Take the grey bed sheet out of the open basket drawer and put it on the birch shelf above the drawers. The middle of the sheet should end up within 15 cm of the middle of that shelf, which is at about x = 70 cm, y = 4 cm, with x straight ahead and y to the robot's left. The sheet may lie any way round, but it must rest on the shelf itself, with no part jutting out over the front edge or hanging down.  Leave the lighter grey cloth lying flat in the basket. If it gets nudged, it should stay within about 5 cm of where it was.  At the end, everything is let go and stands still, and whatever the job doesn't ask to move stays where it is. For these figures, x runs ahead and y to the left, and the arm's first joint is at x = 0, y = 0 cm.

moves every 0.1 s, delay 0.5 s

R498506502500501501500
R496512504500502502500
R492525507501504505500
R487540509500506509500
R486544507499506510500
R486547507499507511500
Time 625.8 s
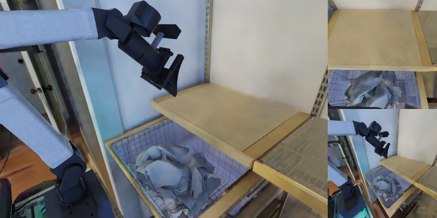C527 R501554382558570542558501418074

R487548509500508510500
R486554511500509511500
R488548508499508511500
R489549508498508511500
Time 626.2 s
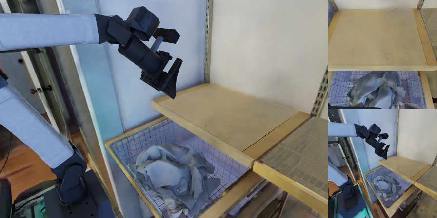C527 R498560385555572542556505417074

R489550508499509511500
R485557510498509512500
R486551506498508511500
R486550506498508510500
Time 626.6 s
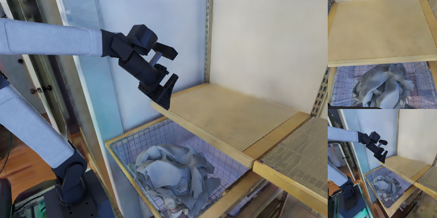C527 R494570388552575541551511415074

R486549507499509510500
R484555509499509511500
R485549505498507510500
R487550503498507509500
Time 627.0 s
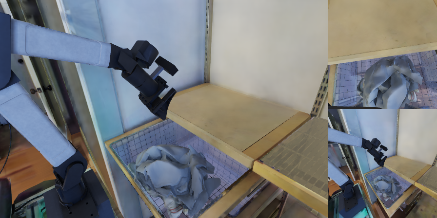C527 R491581392547579538545515412074

R490550505498507508500
R489555505498507508500
R489548502497506507500
R491542499498505505500
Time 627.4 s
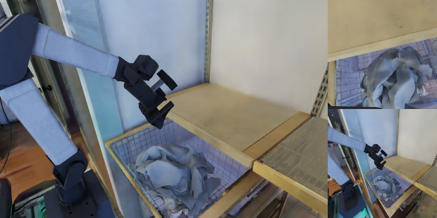C527 R487592396543583537539520410074

R495536499499504504500
R495536498498503503500
R493536495497502504500
R492532494497502504500
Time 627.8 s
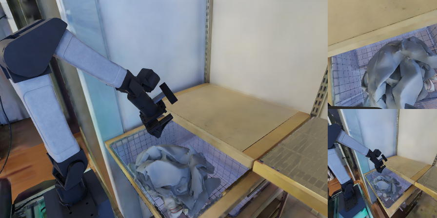C527 R485604399539585535533522408074

R492529493497502504500
R491527492496502504500
R491527491496501504500
R490528490495501504500
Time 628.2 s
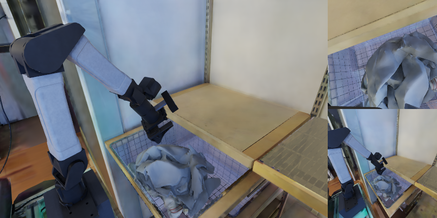C527 R486611401540585536531524408074

R490528489495501504500
R489526488495501504500
R488523488495501504500
R488521487495501504500
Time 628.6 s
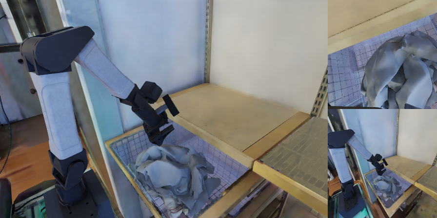C527 R487613402540584536530525408074

R488520487495501504500
R488520487495501505500
R487521486494501505500
R488518488495501504500
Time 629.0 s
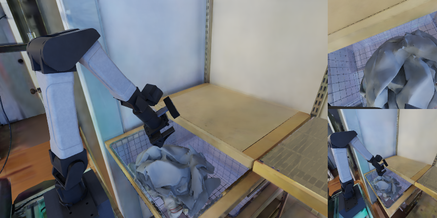C527 R487616402540584536530525408074

R492510492496500503500
R498503497
hold
hold
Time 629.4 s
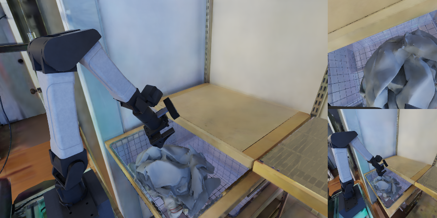C527 R486618401539585535530525408074

R503505502499499499500
R505511505499498499500
R509522512499496498500
R516527521500494497500
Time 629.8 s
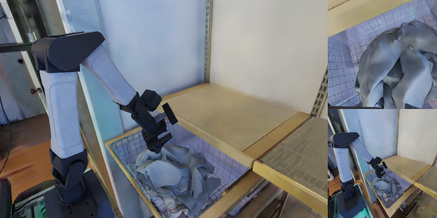C527 R484621399537587533529523407074

R518516523503494495500
R521512526505494493500
R522509526506494493500
R522511526505495494500
R519510522505495495500
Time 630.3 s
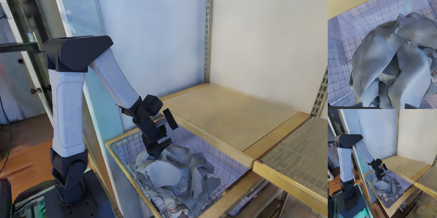C527 R483630398533590527528518406074

R518507519505496495500
R516505518505496495500
R515503517504496496500
R514502516504497496500
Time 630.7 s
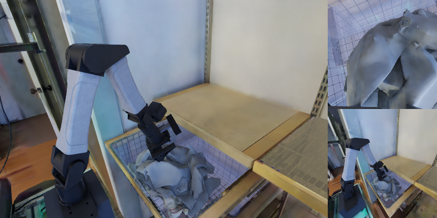C527 R486637402534590528531518407074

R514499515504497496500
R513500514504497496500
R513500514504497496500
R513501514504497496500
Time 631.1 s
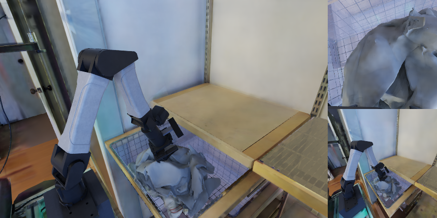C527 R488641404534589529532518407074

R513498513504497496460
R512496513504497496460
R511494512504497496460
R509495510504497497460
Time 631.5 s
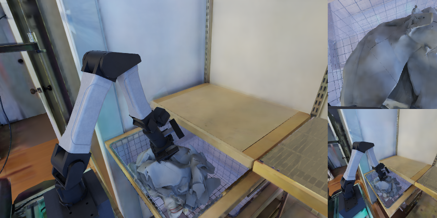C527 R489644405534589529532518407074

R505497506502497499475
R504497506502497499486
R505497506502497499486
R505497505502498499486
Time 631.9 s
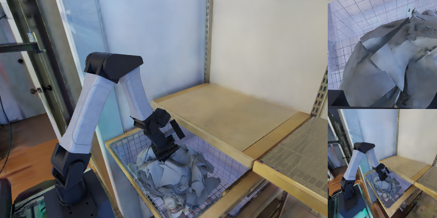C527 R491644407537588530532518407026

R505497505
R504498504
R503499503
R502499502
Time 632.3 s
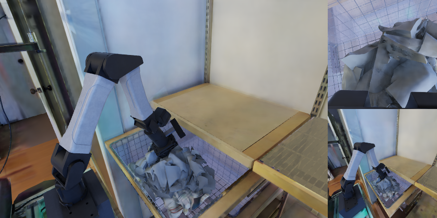C527 R491644407537588530534518408015

R501499502
hold
hold
hold
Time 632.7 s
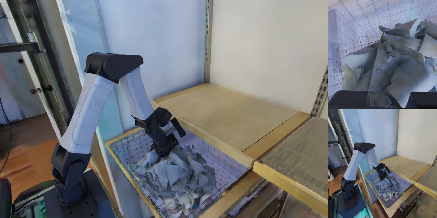C527 R492644408536588532535519408015

hold
hold
hold
hold
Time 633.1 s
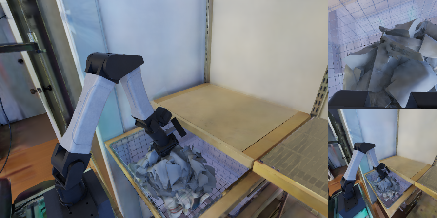C527 R492643408537587532535519408015

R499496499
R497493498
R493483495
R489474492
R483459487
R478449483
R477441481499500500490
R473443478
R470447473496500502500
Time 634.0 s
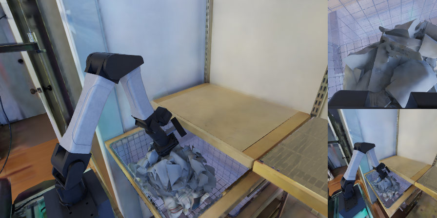C527 R492641408537587533535520409015

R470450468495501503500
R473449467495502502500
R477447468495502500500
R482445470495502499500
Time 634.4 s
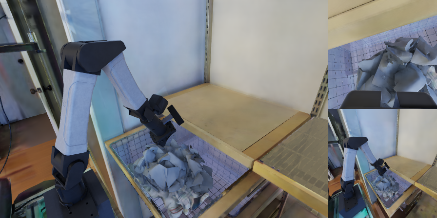C527 R491622408542582539537524410000

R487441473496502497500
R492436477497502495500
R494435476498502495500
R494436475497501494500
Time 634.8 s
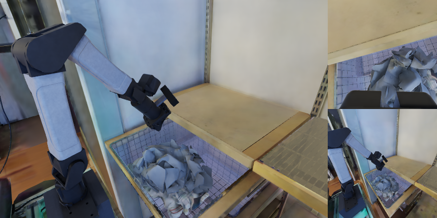C527 R487599404545578544539527412000

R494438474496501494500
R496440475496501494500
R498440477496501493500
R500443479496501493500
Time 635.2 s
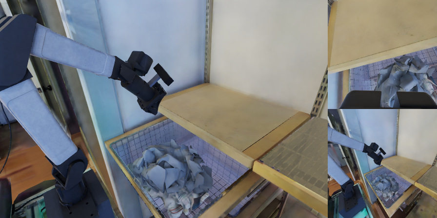C527 R488575403551571549540530414000

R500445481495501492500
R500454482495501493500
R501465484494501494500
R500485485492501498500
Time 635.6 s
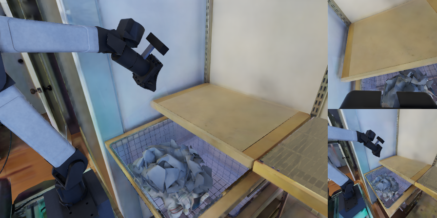C527 R489554403556563553544531416000

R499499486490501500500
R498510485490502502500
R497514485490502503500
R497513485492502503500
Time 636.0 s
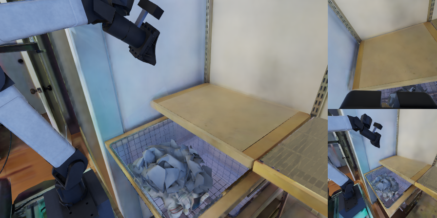C527 R491532404563552558549531419000

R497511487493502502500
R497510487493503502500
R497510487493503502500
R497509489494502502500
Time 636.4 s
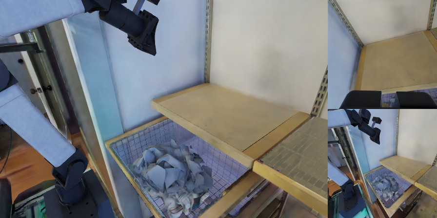C527 R492529403563552557551528419000

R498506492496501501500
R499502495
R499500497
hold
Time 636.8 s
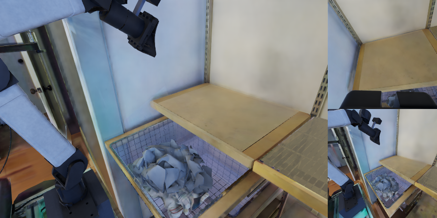C527 R492530402563554555549526417000

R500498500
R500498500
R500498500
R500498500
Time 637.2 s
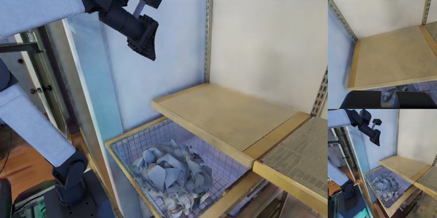C527 R491532400563558552548523416000

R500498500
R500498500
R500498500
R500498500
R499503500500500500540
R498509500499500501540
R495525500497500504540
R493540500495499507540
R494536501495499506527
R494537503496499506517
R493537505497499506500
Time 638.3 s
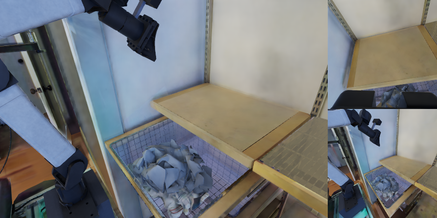C527 R491532400563557552548523416029

R491546505496499508500
R490549505495499509500
R490548506496499509500
R489549508497499509500
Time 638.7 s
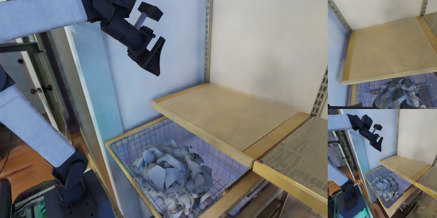C527 R490543398560564548547520414075

R491537510498499508500
R491539510498499508500
R491542511498499509500
R488554509496499511500
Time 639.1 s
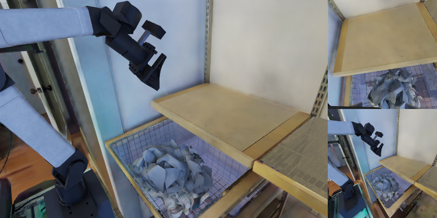C527 R488556395555572542546516412075

R488545509496499510500
R487544510497499510500
R488543511498499509500
R487548510497499510500
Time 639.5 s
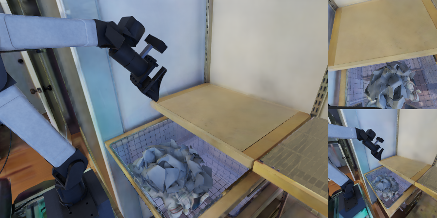C527 R487564395553575540545515412075

R487543509497499510500
R487537509498499509500
R489531510500499508500
R488531509500499507500
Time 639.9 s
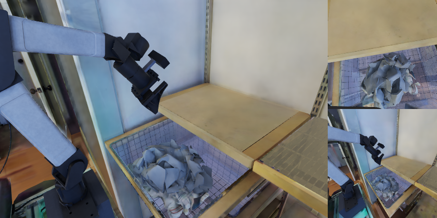C527 R485575395548581535544512411075

R488530508499499508500
R488527507499499507500
R489524507500499507500
R488523507500499506500
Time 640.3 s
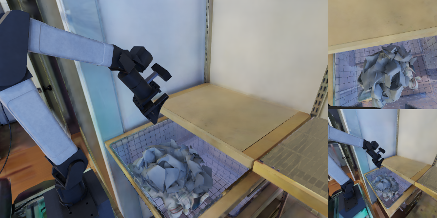C527 R484584394543585531543511410075

R488524506499499507500
R488524506499499507500
R488523505499499507500
R488520505500499506500
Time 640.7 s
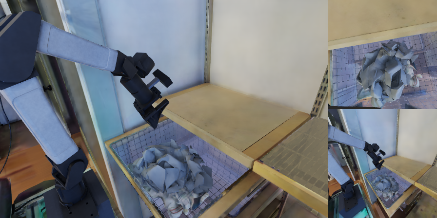C527 R483589395541586530543510410075

R488517505500500505500
R489516505500500505500
R489515505500500505500
R490515504500500505500
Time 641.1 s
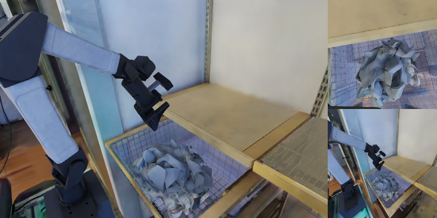C527 R483592395539587529544510411075

R490515504500500505500
R490513503500499505500
R493507503500500503500
R497502503
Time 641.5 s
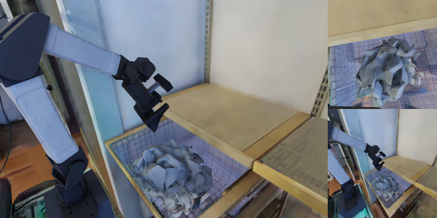C527 R482592395539588529544510411074

R500500502
hold
hold
hold
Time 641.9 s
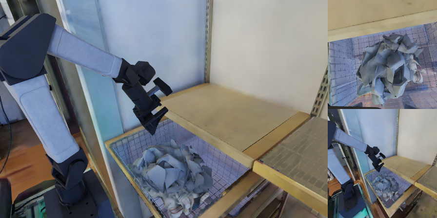C527 R480596395535589528543511411074

hold
R502504497499499500478
R504507496499499500478
R508516491498499499490
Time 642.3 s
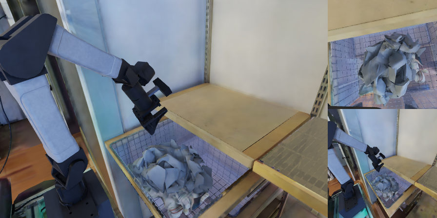C527 R480596396535589529543512411074

R512524487497499498509
R518531482497498497500
R522534482497497496500
R521526487498496495500
R522524490499495494500
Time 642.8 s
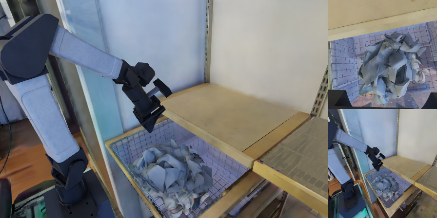C527 R480598396534589529543512411055

R523521493500495494500
R522521492500496494500
R518515493500496495500
R516511495500496495500
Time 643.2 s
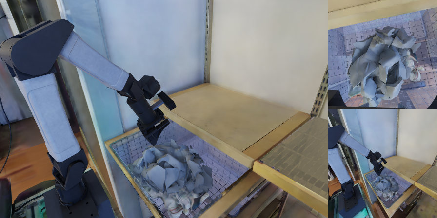C527 R483611389534591523542507410051

R516508496500496495500
R514509495500497496500
R511509494499497497500
R510508494499497497500
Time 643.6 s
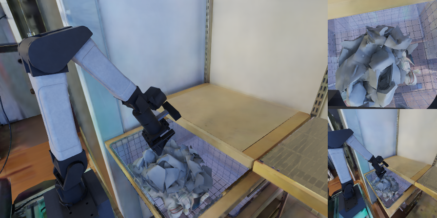C527 R487618386535591522543505410051

R509505496499497497500
R509505495499498497500
R509505495499498497500
R508506493498498498500
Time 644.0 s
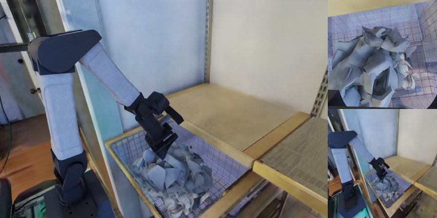C527 R490622385537590523545505411051

R507504494
R506502495
R505500496
R505499497
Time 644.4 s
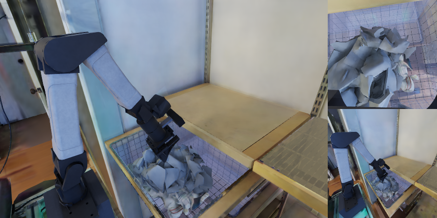C527 R491623384538589524546504411051

R505499496
R504500496
R504500497
R503500498
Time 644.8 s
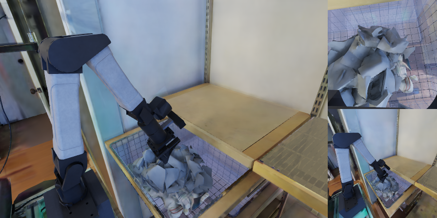C527 R491624384538589523546503411051

hold
hold
hold
hold
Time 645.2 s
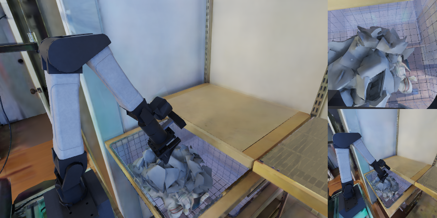C527 R492624383539589523547502412051

hold
R502504501
R503509502
R506522502
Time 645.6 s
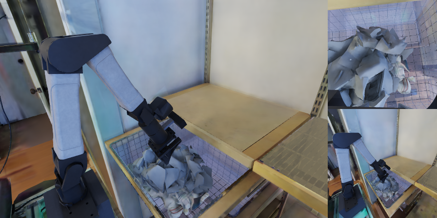C527 R492624383539589523547502412051

R509531504
R511536506
R514533509503500497500
R516519512504500496500
R518513515505500495500
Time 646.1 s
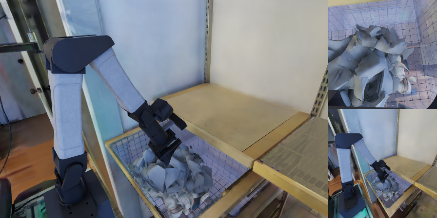C527 R493628383538590522547502412051

R520510517506499495500
R519511517505499495500
R515510514504500496500
R513507513504500497500
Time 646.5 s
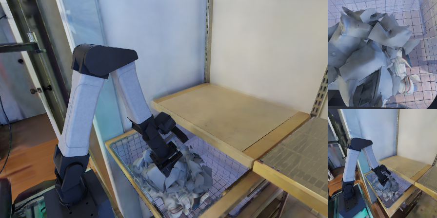C527 R492642381535592519547500412051

R513505512503500497500
R512504512503500497500
R511504511503500497500
R510504510503500498500
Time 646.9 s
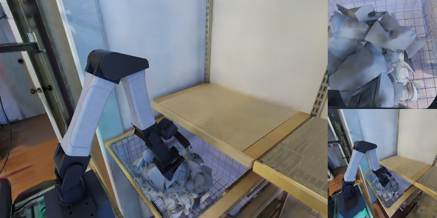C527 R495647382537591520547501412051

R509505510502500498500
R509502510502500498500
R509499509503500498460
R508497508502500498460
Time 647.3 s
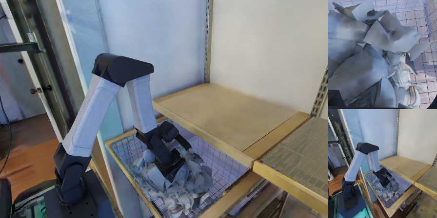C527 R496650383537590521547501412051

R507497508502500498463
R506497508502500499472
R506498507502500499472
R505498507502500499472
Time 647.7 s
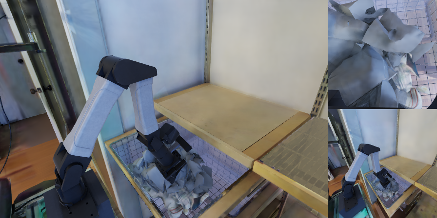C527 R496652384537590521547501412038

R502499505501500500474
R496502499499500501479
R495502498499500502479
R496502497499500501479
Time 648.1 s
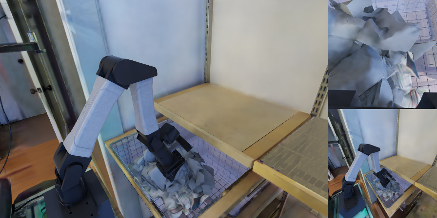C527 R498651385539590522547501412027

R496502497
R496502497
R496502497
R496501497
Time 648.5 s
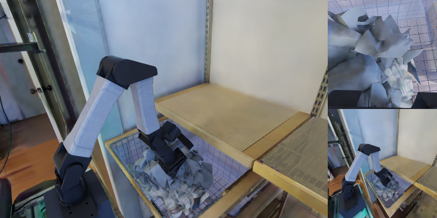C527 R499651386540589524547502412022

R497501497
R497501497
R497501497
R497501497
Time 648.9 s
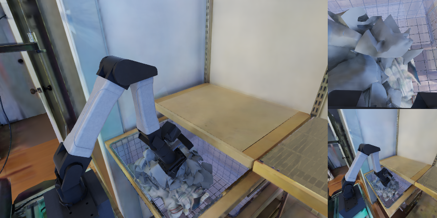C527 R499651386540589524547502412022

R497501497
R498501498
hold
hold
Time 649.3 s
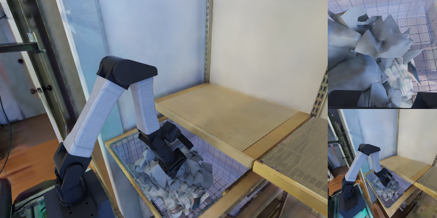C527 R499651386540589524547502412022

hold
R499498499
R499496499
R498492499
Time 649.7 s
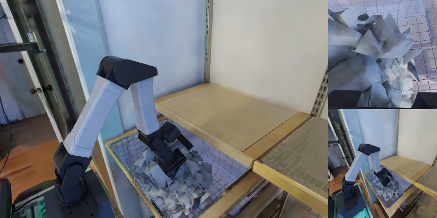C527 R499651386539589523547502412022

R498487499
R497477499
R497469500
R499459504
R502452508504499496490
R503445510505499494490
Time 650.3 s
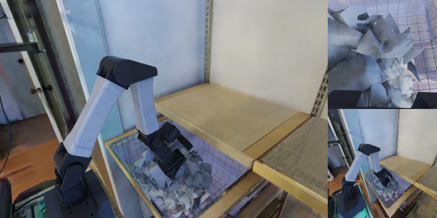C527 R498651385539589523547502412022

R502441510506499493490
R501439510506499493490
R500439508506499493490
R499441507505499494490
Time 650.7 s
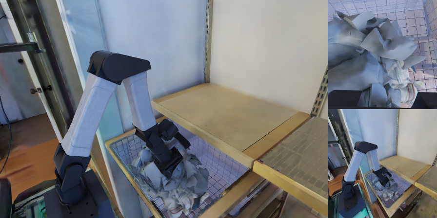C527 R494642382536591521548501412022

R498442506505499494490
R498447506504499494490
R501451507505499494490
R504459509505500494490
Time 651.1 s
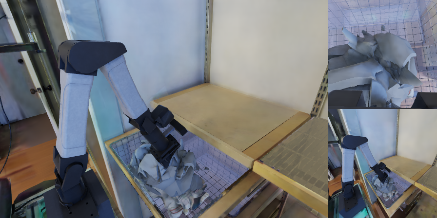C527 R493628383539589525549502413022

R508464511506500493490
R512469514506500493490
R516471517507500492490
R518472518508501491490
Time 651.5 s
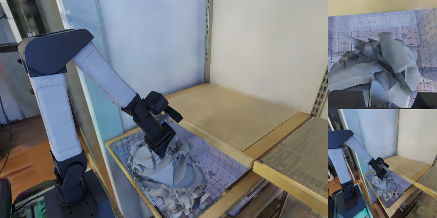C527 R489616382540588526551502414022

R519472519508501491490
R519472520508501490490
R519472520508501490490
R518474518508501491490
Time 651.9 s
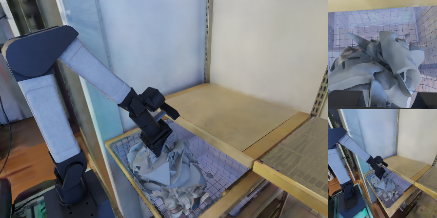C527 R486614380537590524551501414022

R515480514507501493481
R510489509505501496481
R505496505503500498481
R504499503
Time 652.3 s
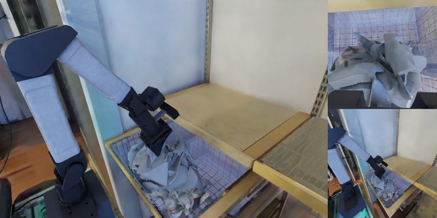C527 R488611382540588525551501414020

R504499503
R503499503
R502500502
hold
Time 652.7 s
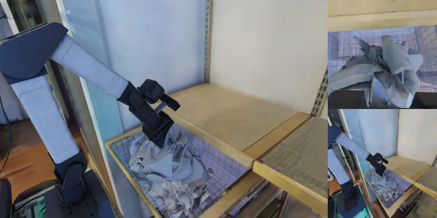C527 R490608384544585528551503414020

hold
hold
R499502499
R498502499
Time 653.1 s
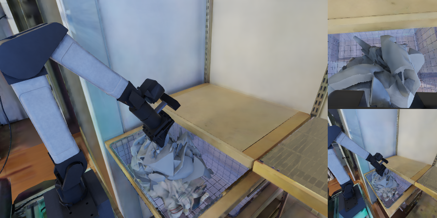C527 R491607385545584529551503414020

R498502499
R498502499
R499502499
R499502499
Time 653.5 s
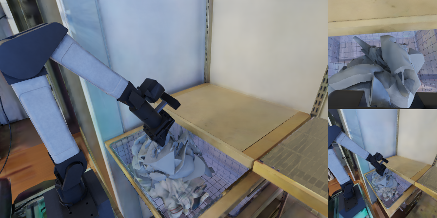C527 R491607385545584530551503414020

R497501498
R495499497
R490496493
R486493490
R480486485499499501490
R474484481498499502490
R471479480497498503490
R471476480496497503490
R475469483495497503490
R480461486495497502490
R487450492497497500490
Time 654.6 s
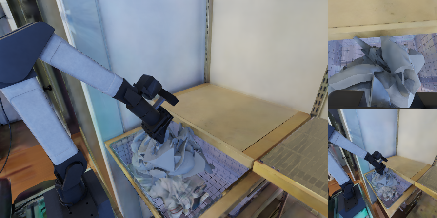C527 R490600384549581533551504414020

R492443495499497498490
R493441496499496498490
R492443495498496498490
R491446494497495498490
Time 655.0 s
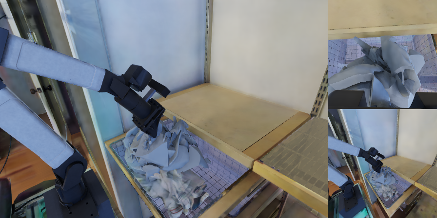C527 R484588381548581535553504416020

R492447494497495498490
R495446495497496497490
R498445498498496497490
R503448502498496496490
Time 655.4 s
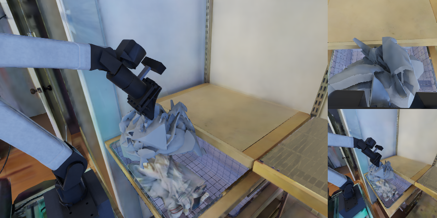C527 R485571382551577539555505417020

R506453505498496497490
R506464504497497498490
R505471503496497499490
R502482501496498500490
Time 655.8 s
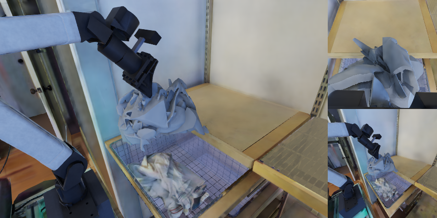C527 R485550383555572543558505419020

R501490500496498501490
R499498498496498501490
R499502498496498502490
R499503499496499501490
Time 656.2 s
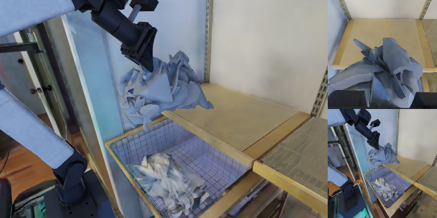C527 R489532387558566547560504420020

R500502500497499501490
hold
hold
hold
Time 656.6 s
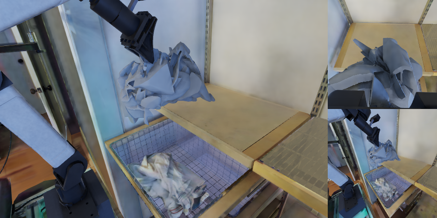C527 R489530386558567547561503421020

hold
hold
hold
hold
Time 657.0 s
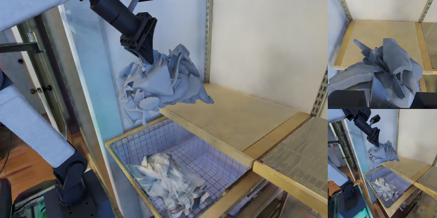C527 R489531386557568546561502421020

hold
hold
hold
hold
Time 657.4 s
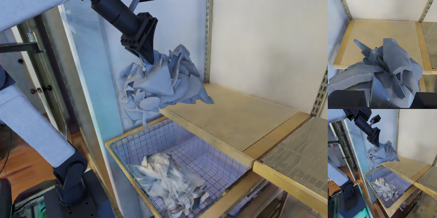C527 R489531386557568546561501421020

R504499502
R507498504
R515496508
R523495511500500498490
R531493516501499498490
R537492518502499497490
R533491515503499497490
R534490518504499496490
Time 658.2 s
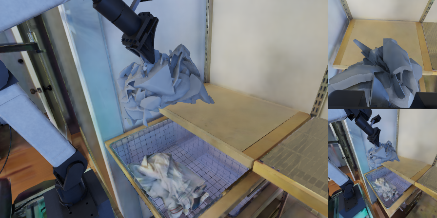C527 R491530388557569545562501421020

R537488520505499495490
R541487523506499494490
R544489525507499493490
R545490525508499492490
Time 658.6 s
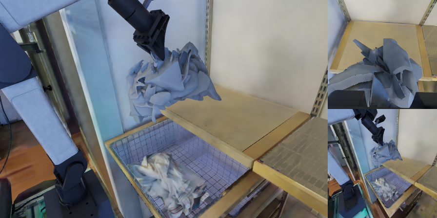C527 R501530394557569544562499422020

R545489525508499491490
R547489526509499490490
R548488527510499489490
R548488527511499488490
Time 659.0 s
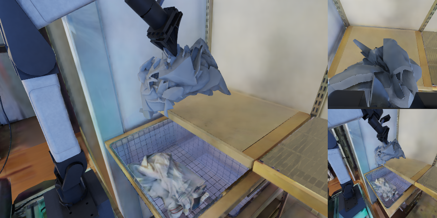C527 R510529399558568545563498422020

R548490527512499488490
R548492527512499488490
R546492526511500488490
R546495525510500489490
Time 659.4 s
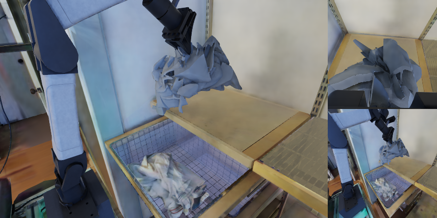C527 R522530407561563548563498422020

R545499525510500489490
R541499521509500490490
R538504519508500492490
R537509518507500493490
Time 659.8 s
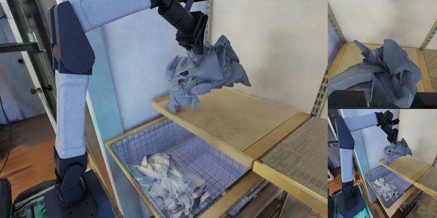C527 R533533415564557551563499422020

R534507516507500494490
R532512514506500495490
R530516514505499496490
R525513511504499496490
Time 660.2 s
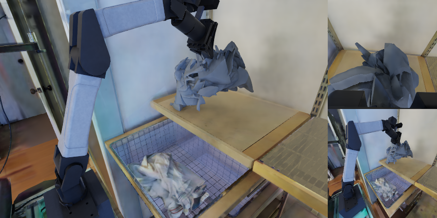C527 R543540421566553553563498422020

R523519510503499498490
R522525509502500499490
R519519506
R516526504501500501490
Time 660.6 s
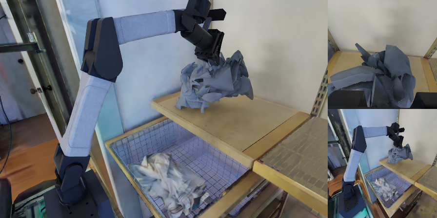C527 R551549427567552553563499422020

R514527502500500502490
R512525500
R511528499499500502490
R509528498499500503490
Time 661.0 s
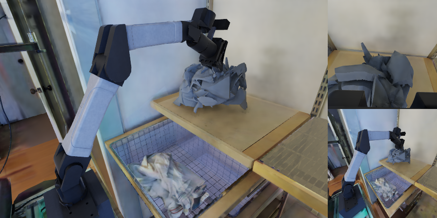C527 R554557430566553553563499423020

R508530497498500504490
R507530496498500504490
R506530495498500504490
R506528495498500504490
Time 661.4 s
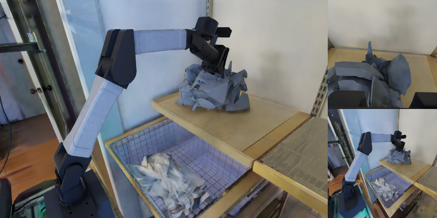C527 R556561431566554553563499423019

R505529494497500505490
R505532494497500505490
R504530493497500505490
R504527493497500505490
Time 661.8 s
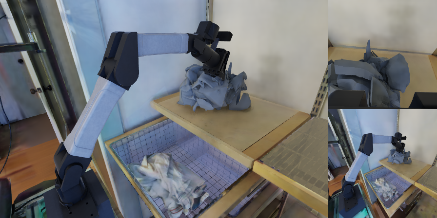C527 R557564432566554553563499423019

R504526493497500504490
R504525493497500504490
R504523493498500504490
R504522493498500504490
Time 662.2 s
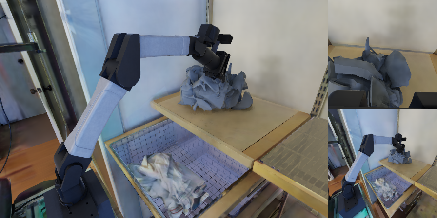C527 R558568433565555552564499423019

R504521493498500504490
R503521493498500504490
R503520493498500504490
R502518493498500504490
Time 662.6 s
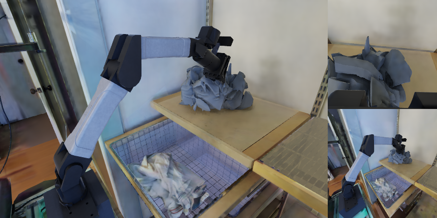C527 R558569433565556552564499423019

R501515494498501503490
R499510496
R498507498
R497506498
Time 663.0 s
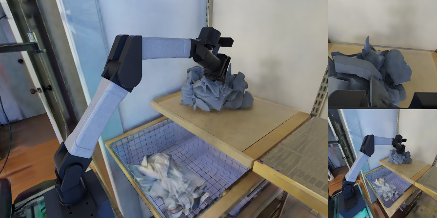C527 R558570432564556552564499423019

R497506498
R497506498
R498502499
hold
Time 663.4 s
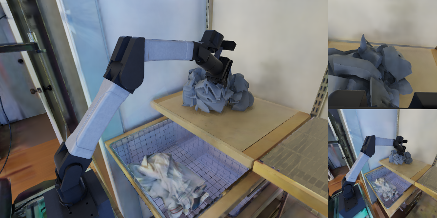C527 R559572431563557552563500423019

R500497500
R500497500
R500497500
R500497500
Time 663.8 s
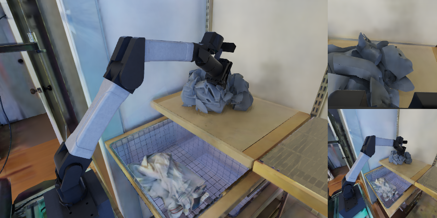C527 R559575431563559551563500423019

R500497500
R500498500
R499497500
R499498501
R499498501500499500534
R499498501500499500534
R499498501500500500531
R500498500500500500510
R500498500
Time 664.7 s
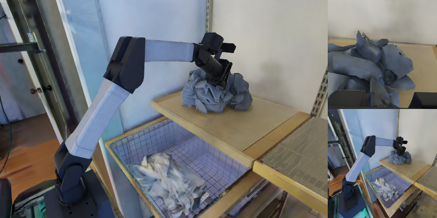C527 R559575431563559551563500423019

R500498500
R500498500
R500498500
hold
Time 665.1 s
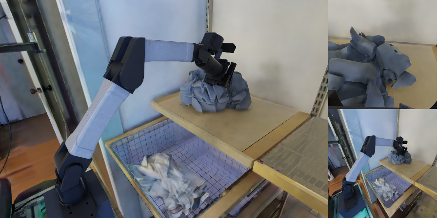C527 R559575431563559551563500422053

R498495498500500500507
R495492496500500500507
R489482492500500500505
R484470488
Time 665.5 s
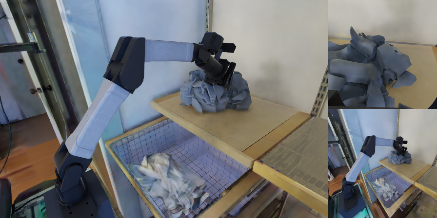C527 R559574431563559551563500422052

R476455482
R470443478500500500500
R463441472499500501515
R458447468497500503515
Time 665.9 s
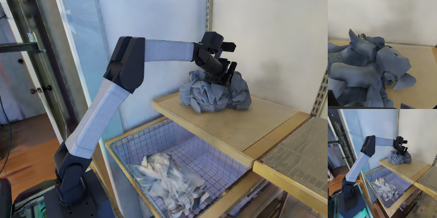C527 R559574431563559551563500422059

R451457463495500506507
R446467459492500509500
R446477459491500511500
R449483461491500511500
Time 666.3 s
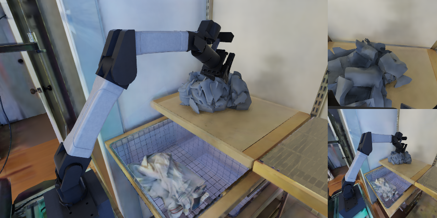C527 R552556425564557552563500422071

R459489469493500509500
R468491476494500507500
R479493484496500504500
R486494490498500502500
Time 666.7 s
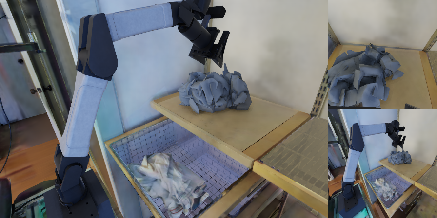C527 R541542417562560550563500422074

R490492493
R492490495
R493490495
R493489496
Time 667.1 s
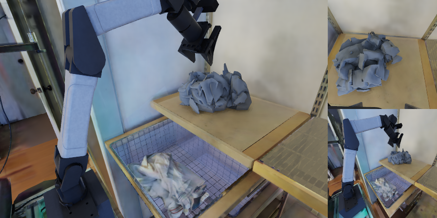C527 R532540410557568546563500422074

R494490496
R496494498
R498501499
R499506500
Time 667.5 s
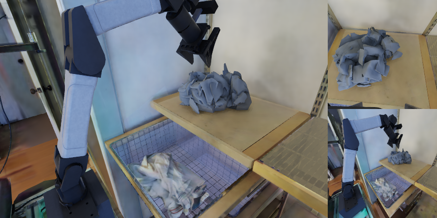C527 R531540409556569545563500422074

R500508501
R500507500
R501507500
R501507500
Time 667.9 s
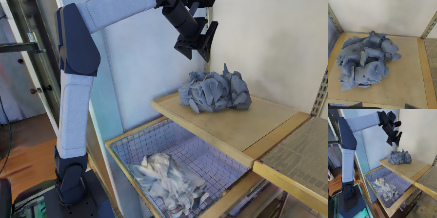C527 R530536408558567547563500422074

R501506500
R501505500
R501503501
R501502501
R501502501
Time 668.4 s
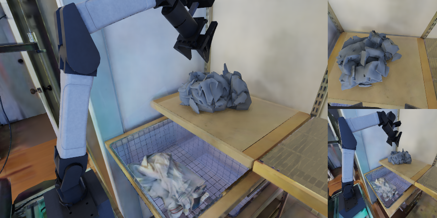C527 R529537408557568546563500423074

R501502501
R501502501
R501502501
R501502501
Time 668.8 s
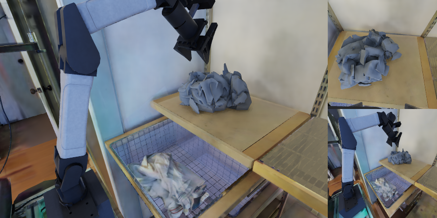C527 R529538408557568546563500422074

R501501501
R501502501
R501502501
R501502501
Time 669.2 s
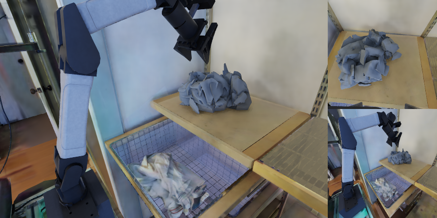C527 R529538408557568546563500422074

hold
hold
hold
hold
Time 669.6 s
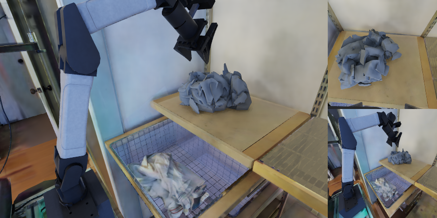C527 R529538408557568546563500422074

done
